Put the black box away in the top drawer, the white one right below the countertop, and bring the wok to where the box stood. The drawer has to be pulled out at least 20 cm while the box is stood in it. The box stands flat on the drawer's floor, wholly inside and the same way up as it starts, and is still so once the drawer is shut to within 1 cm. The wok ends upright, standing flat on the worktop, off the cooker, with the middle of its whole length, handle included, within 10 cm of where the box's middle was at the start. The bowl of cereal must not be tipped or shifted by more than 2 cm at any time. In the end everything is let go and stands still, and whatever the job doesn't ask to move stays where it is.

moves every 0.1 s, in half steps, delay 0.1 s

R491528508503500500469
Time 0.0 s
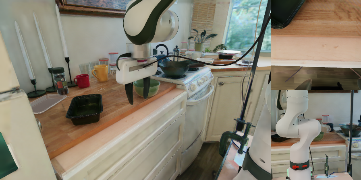C522 R503561387498600496564505577073e585443322

R482556516504502501469
R474582523506502499482
R479574519
R478580521506504499500
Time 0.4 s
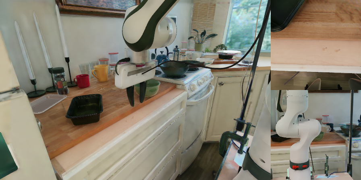C522 R500569389497600497564504577049e582444326

R475582524508506499500
R472586529510506500500
R480570522506506499500
R482570519506504499500
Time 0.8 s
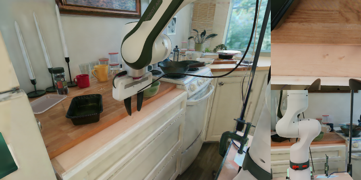C522 R497580391497600500565502576049e574445333

R484570520506504499500
R487558516506504499500
R494546508
R506530499
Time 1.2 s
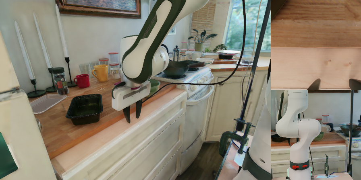C522 R496589392498600501565500576049e569447339

R516516490
R529512480
R540512470
R551512459
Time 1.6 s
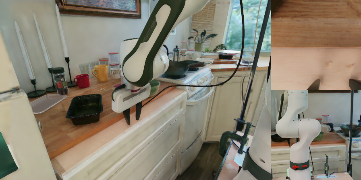C522 R496589392497600503565500576049e568447340

R560512451
R500500500500500500500
hold
hold
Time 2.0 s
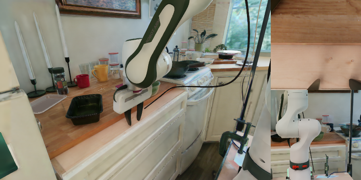C522 R497589391496600503565500576049e569447339

hold
hold
hold
hold
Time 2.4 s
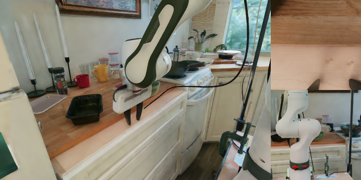C522 R496589392496600503565500576049e569447339

hold
hold
hold
hold
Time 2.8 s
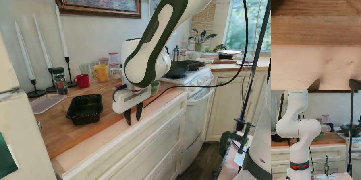C522 R496589391496600503565500576049e569447339

hold
R505504497498502499500
R509508492498502496500
R518508484
R526508477
R534508471
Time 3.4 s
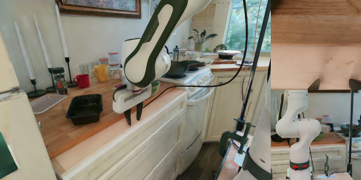C522 R497589391497600503565500576049e569447339

R543508463
R549508455
R556508450
R558506447
R560506445
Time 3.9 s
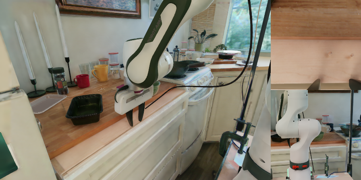C522 R500590389498600502565500576049e571446337

R563508441
R566510438
R576516428
R585522420
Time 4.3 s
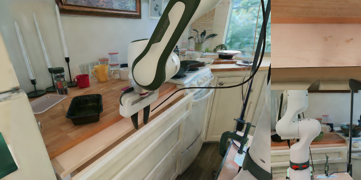C522 R506591383499600501566500575049e574445334

R573518433
R579514428494500495500
R585508424487500487500
R566502440489500488500
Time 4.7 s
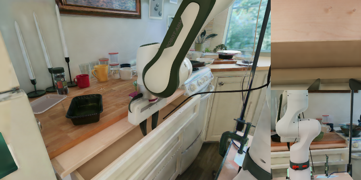C522 R516594375502600498567500574049e577444329

R574498434485498483500
R581496429481496479500
R568496439483496483500
R572496437481496482500
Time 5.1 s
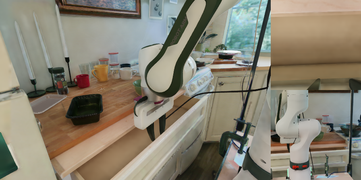C522 R523594368511599491567499574049e579444327

R569496440483498483500
R566494440483498483500
R553494453487498487500
R548494457488498490500
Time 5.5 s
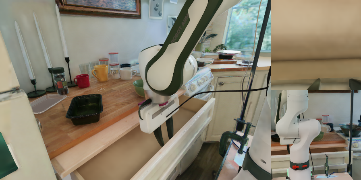C522 R530594362520597483567499574049e581444326

R541494462489498491500
R539494465491498492500
R538494466492498494500
R536494468492498494500
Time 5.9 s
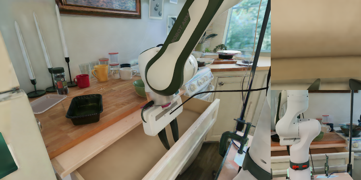C522 R533594359525595479567499574049e581444326

R534494468491498495500
R534494468491498495500
R534496468493498497500
R530496473494498498500
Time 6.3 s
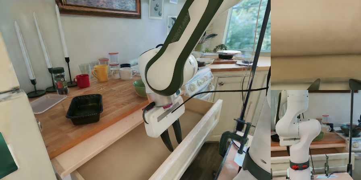C522 R536594357528593476567499575049e581444326

R525496476
R521496481
R519496482
R519496482
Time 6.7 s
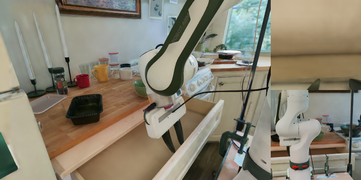C522 R537594356529593476566499575049e581444325

R518496484
R513496487
R509496492
R505496497
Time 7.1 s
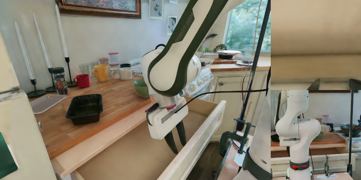C522 R539594354529593475566500575049e583444324

hold
hold
hold
hold
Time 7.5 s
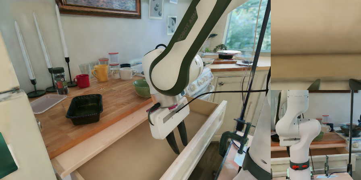C522 R539593354528593475566500575049e584443323

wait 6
R479462516504490501500
R460424530509480505500
R429394540517468508500
R405378547523462513500
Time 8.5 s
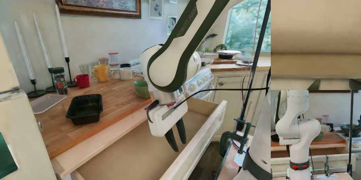C522 R536588356529593477561501579049e587444320

R386384539527456514500
R377394531528454513500
R369406528528452513500
R365414527527452511500
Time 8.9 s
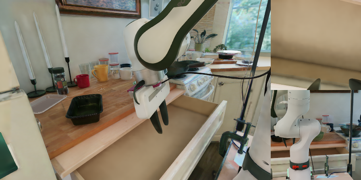C522 R519571360524597494543495590049e592444315

R375428527524458509500
R385442525522462508500
R391454523518466507500
R418474519513476503500
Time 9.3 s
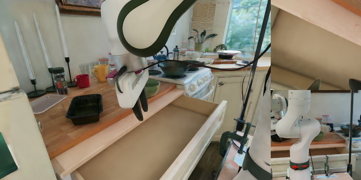C522 R504561362518598509525487596049e591444314

R414480518512476504500
R407482520513474506500
R391478520517470508500
R406486517512476507500
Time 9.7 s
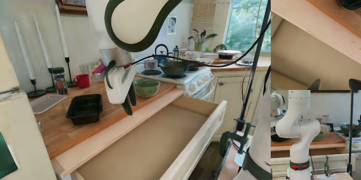C522 R494556364515598516514482597049e588444316

R398490515514476509500
R391494517512472510500
R378494517514468511500
R399498513511476509500
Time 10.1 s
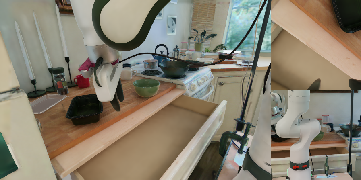C522 R484554366510597523503476597049e583444319

R395502512511476509500
R387506512512474510500
R379506513513472513500
R396508508510476510500
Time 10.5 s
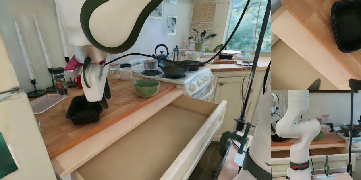C522 R473552367505595530493470595049e577444322

R403510506507480511500
R411510505507482511500
R414510505507482511500
R421510503505484509500
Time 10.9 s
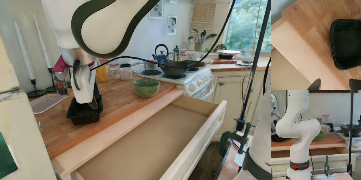C522 R464553369500594534486467593049e572445325

R428510500504486508500
R434510498504488508500
R440510498504488508500
R443510497504490508500
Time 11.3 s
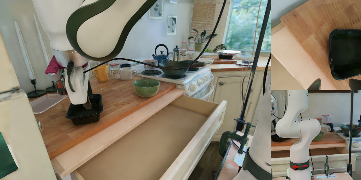C522 R458553370497593536481464592049e569446328

R444510496504490508500
R444508496502490510500
R450508495501492508500
R457510496501494508500
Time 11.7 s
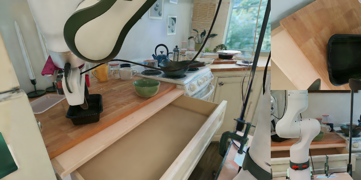C522 R456553370496593537479463591049e567446329

R463508495499496507500
R464508494499496507500
R467508494499496507500
R467508494499496507500
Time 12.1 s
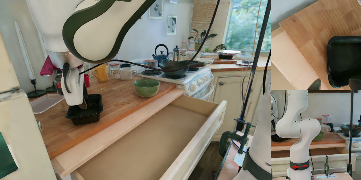C522 R454553370495593537478463590049e566446329

R471508495501496506500
R480508496
R490504500
R496502502
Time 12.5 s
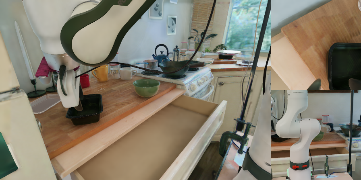C522 R451554369492593537477463590049e565447330

R502498504
R503496503
R503498503
R504498501
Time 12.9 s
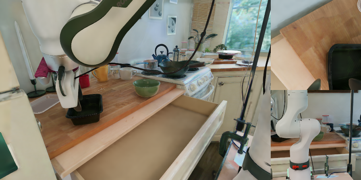C522 R451554369492593537478463590049e564447331

R504498501
R503498500
R504498498
R504498498
R503498500
R504498501
R504498501
R503524515
R504550529499498502500
R503558531
R499578536
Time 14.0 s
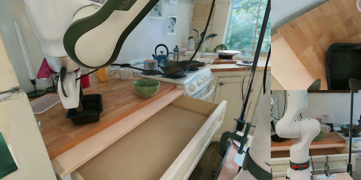C522 R451558373491592537478462590049e562448333

R494590539
R492574529
R490576525
R487576526
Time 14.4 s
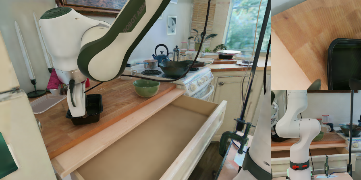C522 R452567377491593537477462590049e559450337

R487564523
R486554520
R487536513497500500460
R485520509500500500460
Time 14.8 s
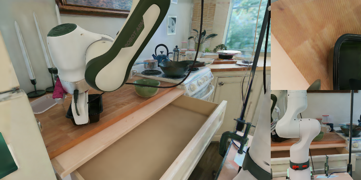C522 R452575379491593536477463590034e555452340

R487512507500500500466
R488508506500500500486
R489508504500500500492
R491510505500500500492
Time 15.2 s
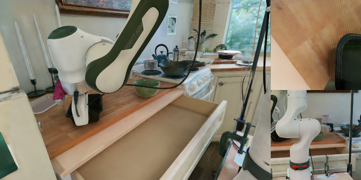C522 R451575379491593536477462590009e554452341

R491510505500500500492
R493482502
R496454499
R498414496
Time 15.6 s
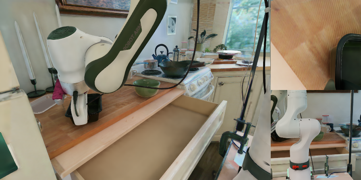C522 R449574380490592537478462590009e555452340

R505378494
R513350493
R522336489501498493492
R526378487501496493492
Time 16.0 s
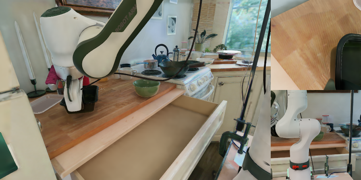C522 R446558382489592537480462590009e559450337

R527426486498496493492
R527470486498496493492
R526496487496496492492
R524502486496496492492
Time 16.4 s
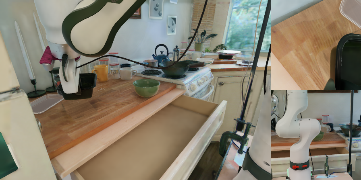C522 R447548381488592538480461590009e563448333

R524500486496496492492
R520498488498498493492
R516494493
R513492497
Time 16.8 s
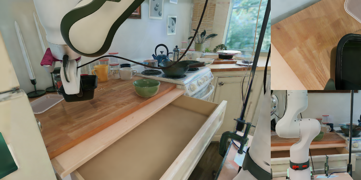C522 R449549380491593536477463590009e564447333

R509494502
R506496502
hold
hold
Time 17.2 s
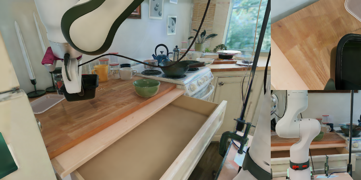C522 R450548380491593536477463590009e565447332

hold
R496502499
R494500501
R496500502
R496500502
R496500502
R496500502
R494500501
R527502499499512502492
R557506497499522502492
R575506496500530500492
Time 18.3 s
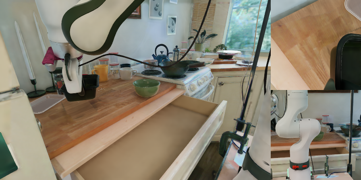C522 R452549380492593536480464591009e566447331

R597504494503536500492
R607500492503540500492
R603498491503538503492
R607498492503540503492
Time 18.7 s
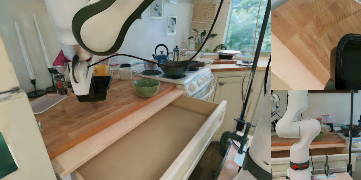C522 R463550379499593536494464593009e571445327

R612500493503540503492
R603500493504538501492
R606500493504540501492
R607500492503542503492
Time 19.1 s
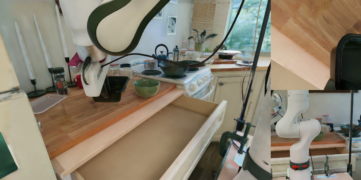C522 R477551378505593536511463592009e578444322

R597498494503538503492
R600498494503538503492
R605498495503540503492
R597498494503538503492
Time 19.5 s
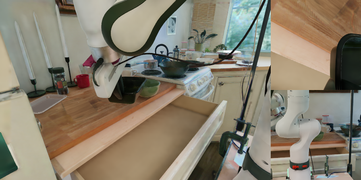C522 R492552377513593534529463588009e586444316

R600498494503538503492
R602496492503540503492
R596496493503538503492
R596504493503538503492
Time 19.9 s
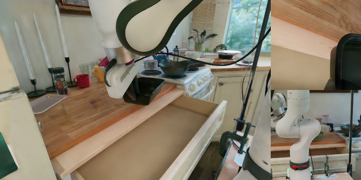C522 R505553376519593531544463582009e592445310

R599514493503538503492
R595518494503536503492
R579542495503530503492
R561560495503524503492
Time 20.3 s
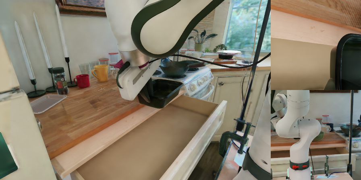C522 R516557375524593528555463575009e596446307

R545576495503520503492
R524590499503514505492
R509598502505508504492
R499602504505504504492
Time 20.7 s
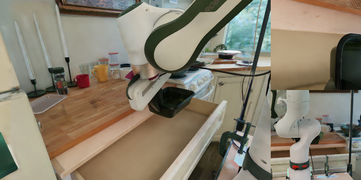C522 R523568374526593526561463570009e595445307

R493576505
R491578505
R488582506
R488594506
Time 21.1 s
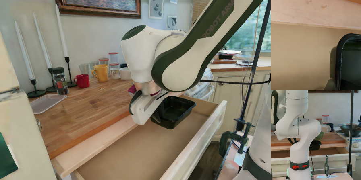C522 R523579375526593527561463570009e587444313

R487576503
R487582500
R484586500
R483594502
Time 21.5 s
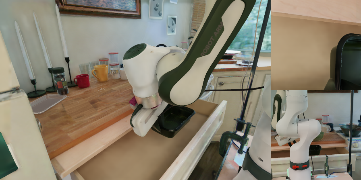C522 R524590375526592528561462569009e578444322

R483578499
R480576496
R476568498
R476564501
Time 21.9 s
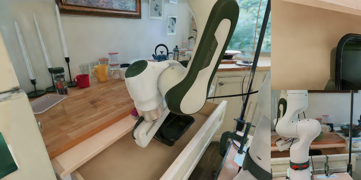C522 R525601375526592528561461569009e571446333

R479558501
R480552502
R482544503
R485538503
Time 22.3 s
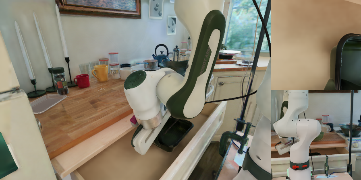C522 R524608374527592528561461569009e565449342

R485534503
R485532503
R487530503
R487528503
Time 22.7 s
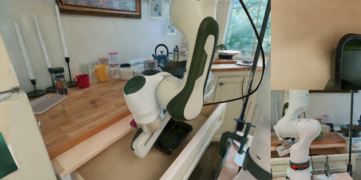C522 R523611375527592528561462569009e563450346

R487522503
R486516501
R486512501
R486510501
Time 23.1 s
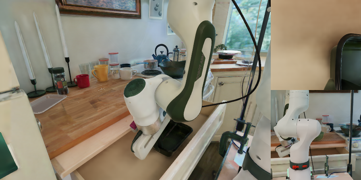C522 R523612375527592527561462569009e562452348

R489508501
R489508501
R490508500
R491506498
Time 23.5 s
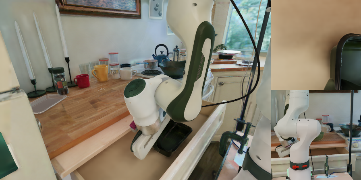C522 R523613375526592528562462569009e561452349

R493506497
R493504497
R493504497
R494504495
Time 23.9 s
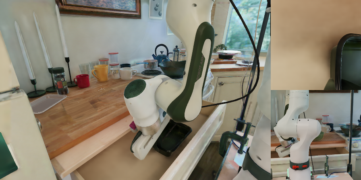C522 R522613375525593528562462569009e561452349

R494504495
R494504495
R494504495
R495504496
R495504496
R495504496
R497504495
R497504495
R497504495497500500540
R497504495497500500540
R501504498500500497530
R507498503503500497510
R509494508
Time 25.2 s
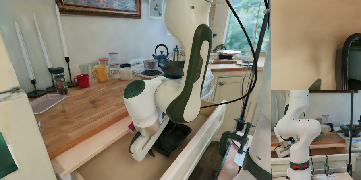C522 R521615374524594526562465570047e560453350

R509490508
R508490509
R503474503
R500458497
R487422484
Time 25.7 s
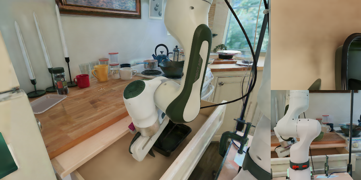C522 R520613374524593526563464569047e562451346

R483392471
R485366462497496497500
R494350459494494498500
R516358464482494501500
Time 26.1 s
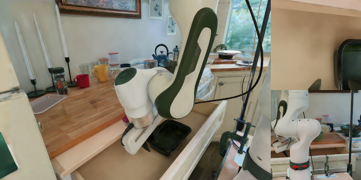C522 R515600370525594523564466569047e568447335

R534370468472494503500
R536412481476494504500
R532448490485494503500
R523480493490494502500
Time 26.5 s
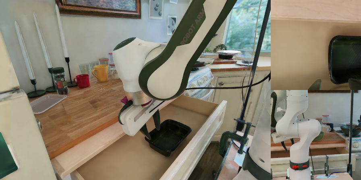C522 R517584367524596514564473572047e580444319

R517496488493494499500
R513500490493496499500
R510500490493496499500
R508498493
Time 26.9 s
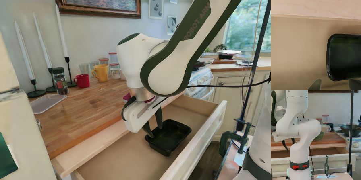C522 R518584366524596512563475573047e583444317

R505496497
R503496500
R503496500
hold
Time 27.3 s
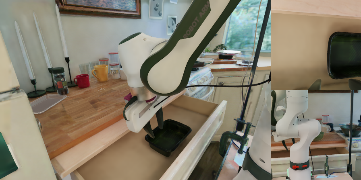C522 R519584366524597511562476574047e584444316

hold
hold
hold
hold
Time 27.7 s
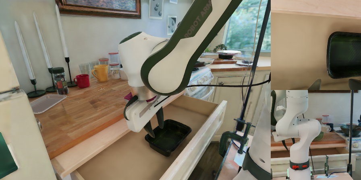C522 R519583366524597511562476574047e585444316

hold
R527500504496502499500
R558500511491502498500
R583500516487502497500
R573498515490502497500
R577494516488502498500
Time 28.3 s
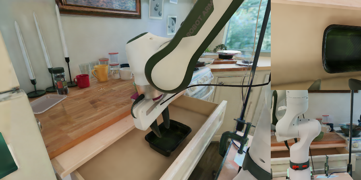C522 R528584367526597505563480575047e587444314

R581494517488502498500
R592494520487502497500
R576494520491502498500
R579494520491502498500
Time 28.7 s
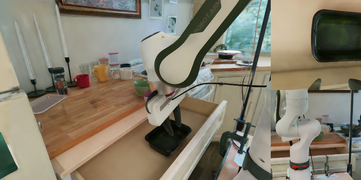C522 R540584369527596498563484576047e592444312

R583494521490502497500
R594496524487502497500
R578496525490502497500
R584496527491502495500
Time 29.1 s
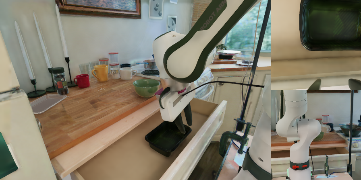C522 R550583370527596490565490576047e595445309

R590494529491502495500
R601494531489502494500
R585496528492500494500
R588496528492500494500
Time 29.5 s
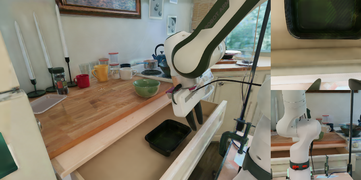C522 R563583372529594482565495575047e597445308

R591496527492500494500
R603496529491502492500
R587496526492502494500
R587504529492502494500
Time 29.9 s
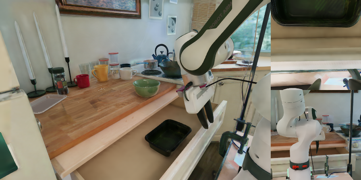C522 R573583374529593476566498575047e597445308

R590512535491502492500
R593518537489502491500
R578544543491502492500
R559566551495500493500
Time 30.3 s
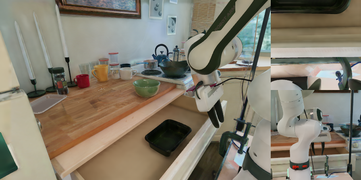C522 R585585376530591471567501574047e595445313

R539568550498498493500
R505560563504498501500
R475546578511500509500
R474532574514500509500
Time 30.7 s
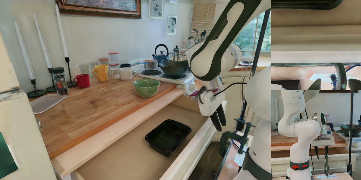C522 R585592382529592473566501575047e591444323

R460522575516500513500
R445516577517500517500
R443512570517500517500
R429512584522498520500
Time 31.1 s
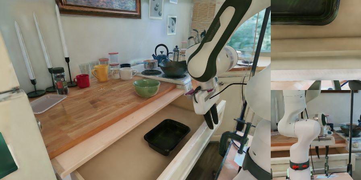C522 R580594388522595478567501574047e589444328

R420510592524498522500
R429510584520498519500
R425510589522498520500
R424510590522498520500
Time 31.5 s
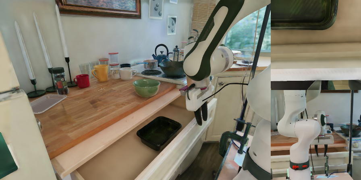C522 R571594396514598486567501574047e588444330

R433510582520498519500
R428508586520498519500
R424508590522498520500
R433508582522498518500
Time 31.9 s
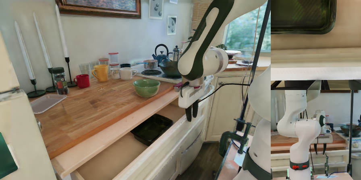C522 R561594404503600494567502574047e586444334

R429508587523498519500
R428508589523498519500
R435508584520498516500
R437508580520498514500
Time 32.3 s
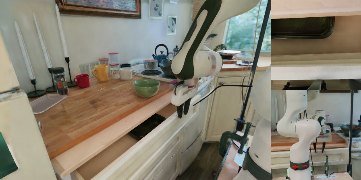C522 R554594411494600502567503574047e584445338

R444508576517498511500
R449508569517498508500
R456508564515498507500
R465508556513498506500
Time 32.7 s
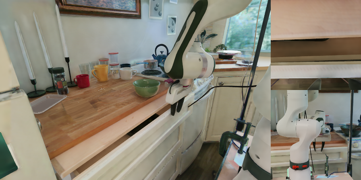C522 R547594417488599507567503574047e581446341

R468508552510500503500
R472506547510500500500
R473508545508500499500
R473508545508500499500
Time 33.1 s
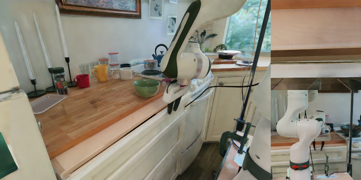C522 R545594420486599508566503575047e579446343

R472508547508500499500
R473508545508500499500
R477508541508502499500
R480508538506502499500
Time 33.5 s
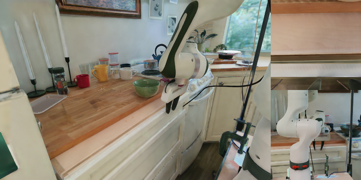C522 R543594421486599509566503575047e578447344

R484508533506502499500
R485508531506502499500
R486508530506502499500
R487508528506502499500
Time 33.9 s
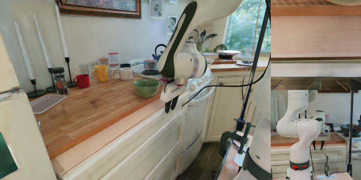C522 R542594423486599509565502576047e577447346

R489508527506502499500
R491506521
R496504515
R497500510
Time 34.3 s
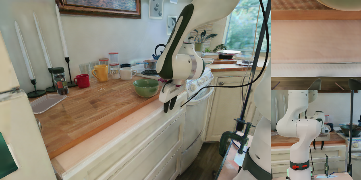C522 R541596425487599510566501575047e576448347

R497496507
R495494506
R495494506
R495494506
R495494506
R495494506
R495494506
R495494506
R495494506
R509492495
R525490482
R539450490504498498500
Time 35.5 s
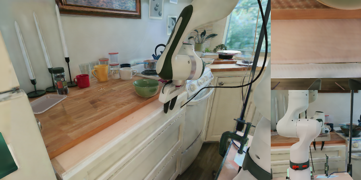C522 R542596425487599511566500575047e577447346

R554408497505494497500
R563370508508486493500
R568344511508482493500
R562336519510476490500
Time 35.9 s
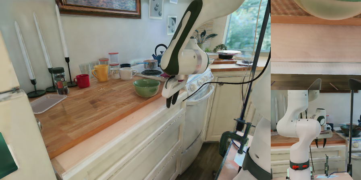C522 R547581432489598517561494579047e583445338

R560344518510472485500
R560358521511468480500
R562370525510464478500
R566382533512460476500
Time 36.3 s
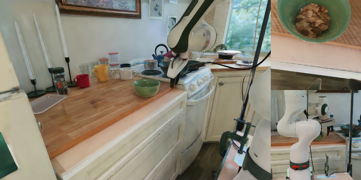C522 R551558441492596525548481586047e589444327

R570390544512458476500
R575406553511458473500
R579418564511456473500
R579442564511460473500
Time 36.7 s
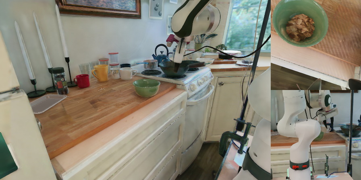C522 R557541453495593535528467590047e591444324

R575462563509462474500
R568482555506468477500
R565496560506470477500
R562504566508470478500
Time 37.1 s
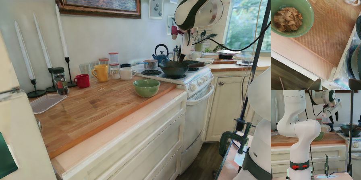C522 R563535463497591540513460591047e591444327

R560508566508470481500
R550512546504478483500
R547514538501482486500
R540514530502484488500
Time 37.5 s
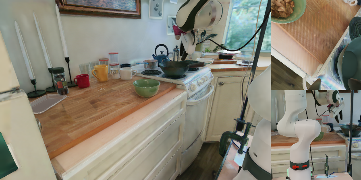C522 R568534473499589545500455589047e590444333

R538512526502484488500
R535514521502486491500
R531514515501488493500
R529514508499488494500
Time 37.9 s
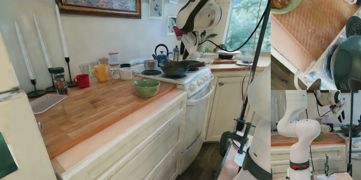C522 R571534478500587549492452587047e588445337

R527514504497490495500
R527514504497490495500
R526514503498492496500
R524514502498492496500
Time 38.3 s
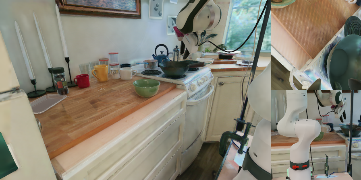C522 R572534482500587550488451586047e588445339

R522516495498494496500
R522516489495496496500
R520514485494496498500
R518514484494498498500
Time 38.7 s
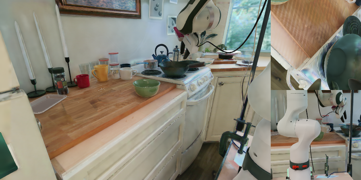C522 R573534483500586551487450585047e587445341

R519514482494498498500
R518514481494498498500
R515514481494498498500
R511512480
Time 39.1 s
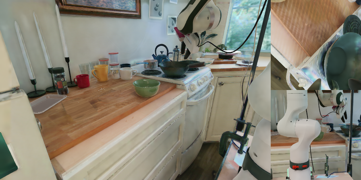C522 R575534483500586550486450586047e587445341

R504508483
R499504486
R496498489
R498496490
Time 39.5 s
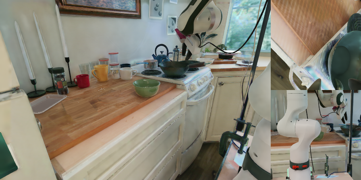C522 R575536482500588548485452587047e588445341

R501494493
R501494496
R501496498
hold
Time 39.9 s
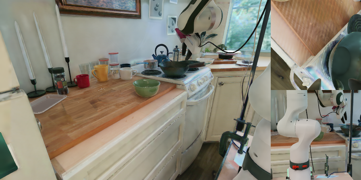C522 R575535481500588548485452587047e588445340

hold
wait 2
R502524523500500503500
R504546542499500507500
R503544544
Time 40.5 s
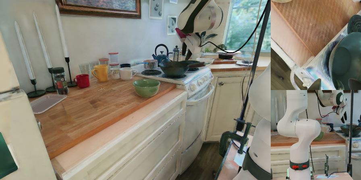C522 R575537481498588547486453587047e588445341

R505556563502500504500
R504562581503502505500
R503548572505502504500
R505558576
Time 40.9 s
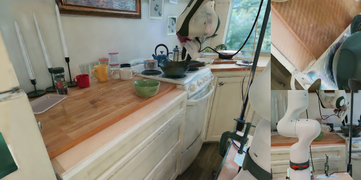C522 R575546486493589546489454588047e584448349

R504566578
R503576579
R500586582
R498578576
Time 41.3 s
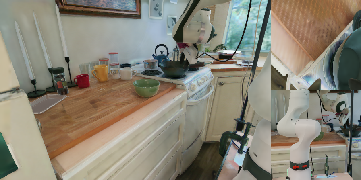C522 R575555492493589546489454588047e580452358

R499566568
R499548556
R501532547
R500518538506500499462
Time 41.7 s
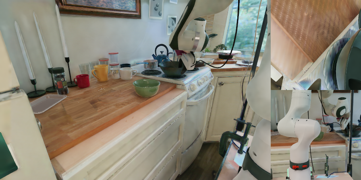C522 R575562497494589546489454588047e578455364

R500510531506500499462
R500506528506500499475
R501510521504500501495
R499512520
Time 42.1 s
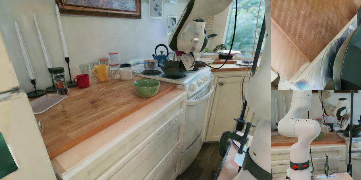C522 R575562498494588547489453588009e578456366

R501514518
R502512517
R501508514501502498491
R501502511501500498491
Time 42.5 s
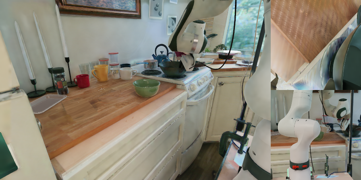C522 R575563500494588548489452587002e578457367

R499502504
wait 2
R500490503
R499480502
R499448502
R500414500
R500372500
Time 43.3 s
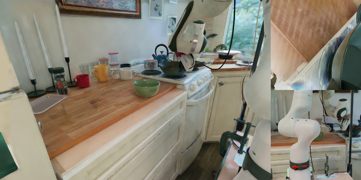C522 R575563500494588546488453588002e578457367

R500332500
R499340502507504503499
R500360500510504503499
R501396496510504503499
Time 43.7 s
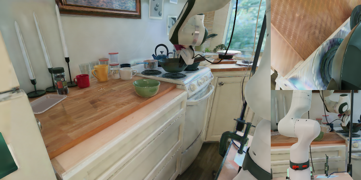C522 R575552501494589545487455588002e579455365

R503424493507504501499
R502436494507504501499
R502438494507504501499
R499438494507502501499
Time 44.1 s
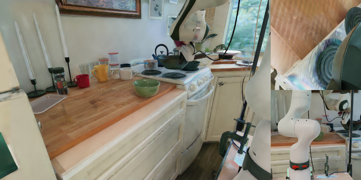C522 R575548501495589545488454588002e580453362

R499446494506500502499
R499462492
R501482493
R502502494
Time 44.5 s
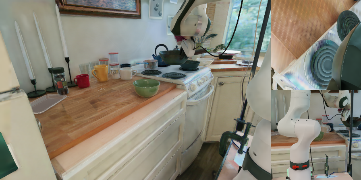C522 R575541501494588548489452587002e581452359

R500512497
R499514502
R498508506
R500502510
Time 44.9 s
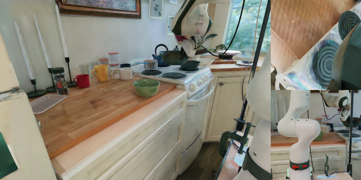C522 R575542499494588546489453588002e581451358

R500498513
R500498513
R500498513
R500498513
R501498511
R500500510
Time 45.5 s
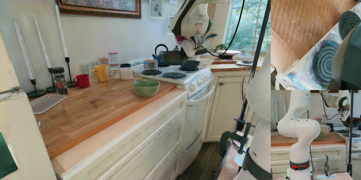C522 R575542500494588547489453588002e581452358

R501500506
R502500504
hold
hold
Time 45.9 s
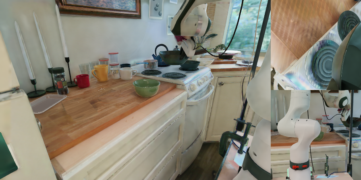C522 R575542501494588547489452587002e580452359

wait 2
R478500480
R455500461
R433500440500498500499
R437500438
R432498425
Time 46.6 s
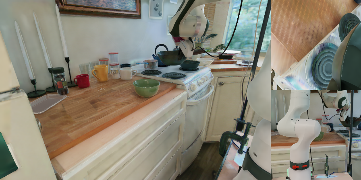C522 R569543499494588548486452587002e580451358

R433494417499500504499
R431494411
R446494423
R445494419
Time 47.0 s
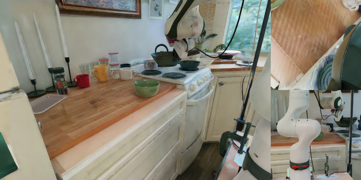C522 R559543491494588547484452586002e580449353

R442494417499502504499
R435494411
R446496423
R443494421499500504499
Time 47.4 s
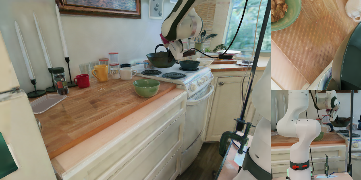C522 R549543482493588547483452586002e581447347

R443494421
R438494414499500504499
R451494427
R449494423
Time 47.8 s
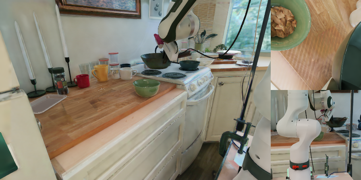C522 R539543475491588547481452586002e582446343

R448494422500502503499
R442494417
R455496428
R452494425499502504499
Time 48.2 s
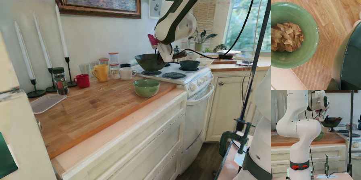C522 R531543468491588547480452585002e582445340

R451494424
R446494417500502503499
R461494430
R458494428499502502499
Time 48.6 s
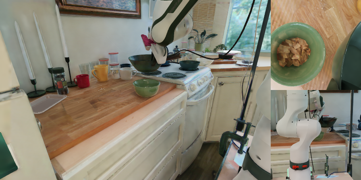C522 R521543460489587547479451585002e582445337

R457494426
R451494421497502500499
R465494433
R464494427
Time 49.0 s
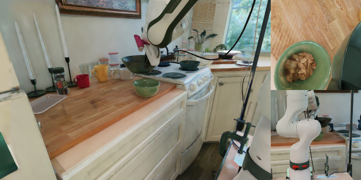C522 R512543453486587547478451584002e582444335

R465494425498504496499
R459494420498504496499
R473494432498504496499
R471494430498506496499
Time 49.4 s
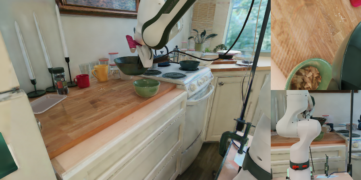C522 R502543445485587547476451584002e581444333

R471494430498506496499
R465492425498506496499
R479492437498506496499
R475492436499506494499
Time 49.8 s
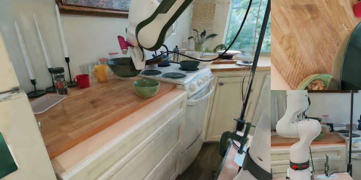C522 R492543436483587546475451584002e580444332

R472492436499506494499
R466490431499506494499
R477490446499506494499
R473488445501506493499
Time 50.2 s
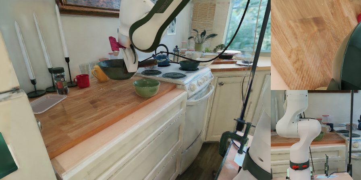C522 R484544428482587545474452584002e579444331

R469486446501506493499
R461486443501506493499
R471488456501508493499
R467490455501506493499
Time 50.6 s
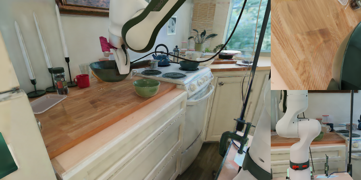C522 R476543419481588545472452583002e578444330

R464494455502506491499
R455496451502506491499
R466498462501508493499
R460498460502508494499
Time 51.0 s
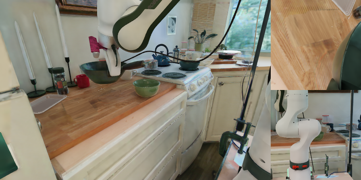C522 R467542410480588544471452583002e575445330

R460498460503508493499
R453496454503506493499
R466496465502508491499
R462494464502506491499
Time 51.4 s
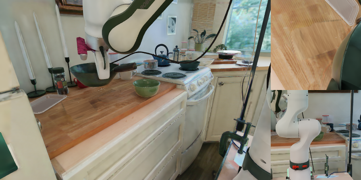C522 R459543403479588544470452582002e573445331

R461494463503508493499
R453496457503508493499
R467496468503508493499
R465510467503508493499
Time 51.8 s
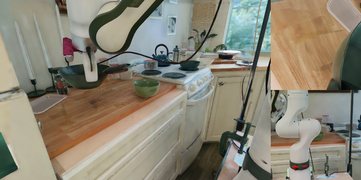C522 R450543395479588543469452582002e569446332

R464522468505508491499
R461534466505508491499
R472558475505508491499
R484576487505508491499
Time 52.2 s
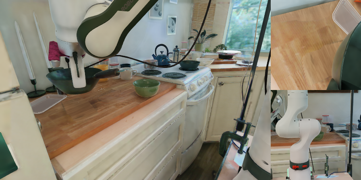C522 R442547388478588542468453582002e563448335

R502590501505508491499
R510568510505510494499
R511562514507508495499
R512552517505508497499
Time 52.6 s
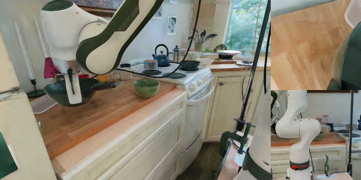C522 R441560386481589542467454582002e557451339

R513546519507508498499
R515542517507508498499
R516536515508508496499
R517530514508508496499
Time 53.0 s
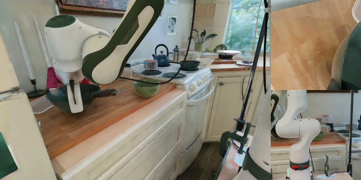C522 R440567387480589542467454583002e554453342

R517520511508508496499
R516514513508508496499
R516510513508508496499
R516510515508508496499
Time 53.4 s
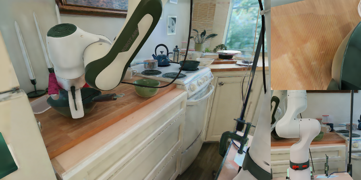C522 R440571387481589542467454583002e552454344

R517512514508506496499
R519512515508506496499
R519510515508508496499
R520508514505508497499
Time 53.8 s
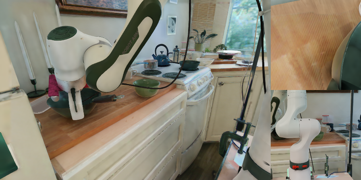C522 R440572387480588542467453582002e551455344

R521508512505508497499
R521508512507508495499
R522508510505508494499
R522508510505508494499
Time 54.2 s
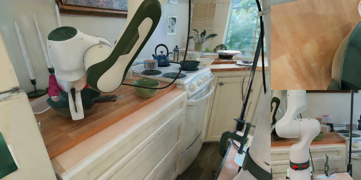C522 R440572387480588543468453582002e551455344

R521508509505508494499
R521508509505506494499
R519506508504504495499
R515504504
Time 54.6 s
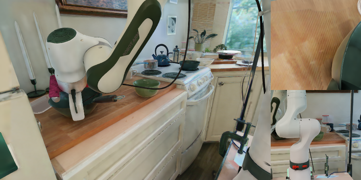C522 R441572389482588545469452582002e551455344

R512504502
R510502498
R510502498
R510502498
R510502498
R510502498
R510502498
R507502498
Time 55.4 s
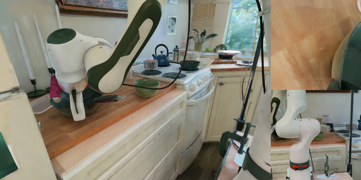C522 R442572389482587545469451582002e551455343

R505502497
R503502497
hold
hold
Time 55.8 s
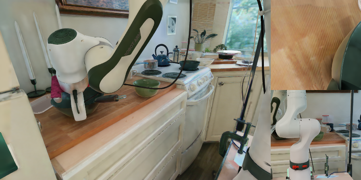C522 R443572389483587545469451582002e551454343

hold
R498502499498500499540
R498502499498500499540
R497504497497500500536
R495508493497500500516
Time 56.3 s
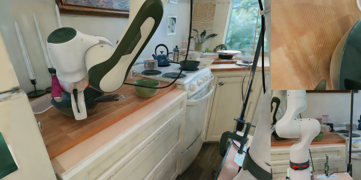C522 R443571389483587546469451581044e552454343

R495512493
R495512493
R492510494
R492508494
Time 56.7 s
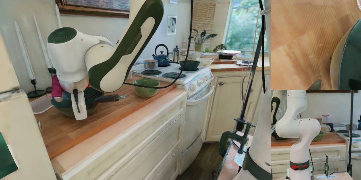C522 R444572389484587546469451581048e552454343

R496492486
R498474480
R506436464
R515400453
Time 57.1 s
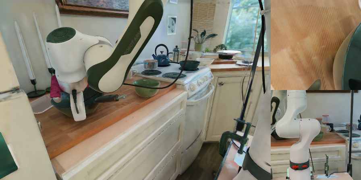C522 R442571386483588544470453583048e553453341

R528370446
R541354440
R543346450
R543344460
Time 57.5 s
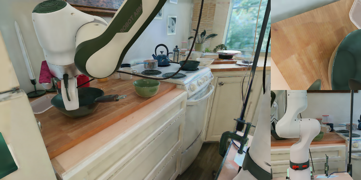C522 R444550377483588544470453583048e563448333

R535344479
R526344493
R519388502
R509432505
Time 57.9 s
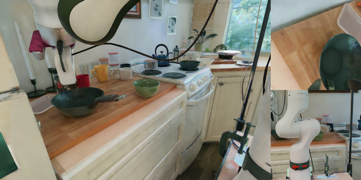C522 R447531375482588545470452582048e571445326

R505472504
R502494504
R500496503
R499496504
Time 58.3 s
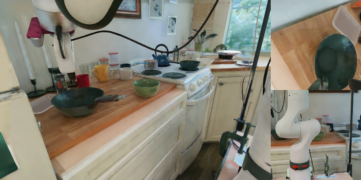C522 R448528375483587545470452582048e573445324

R499496504
R497494503
R497496503
R496498502
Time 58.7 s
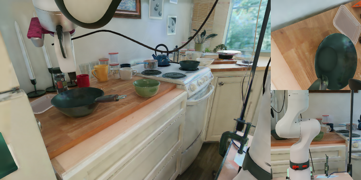C522 R448528375483588545469452582048e573445324

R496500502
hold
hold
hold
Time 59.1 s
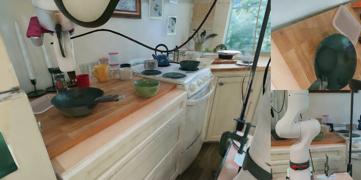C522 R447528375483588545469452582048e573445325

hold
hold
hold
hold
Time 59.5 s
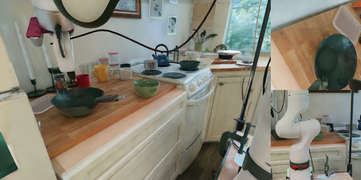C522 R447528375483588545469452582048e573445325

hold
hold
hold
hold
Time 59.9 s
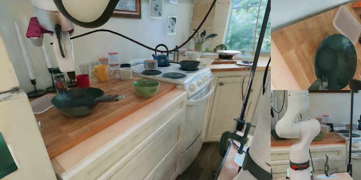C522 R447528375483588545469452582048e573445325

hold
hold
hold
hold
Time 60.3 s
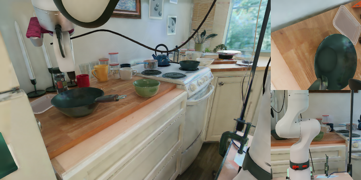C522 R447528375483588545469452582048e573445325

done
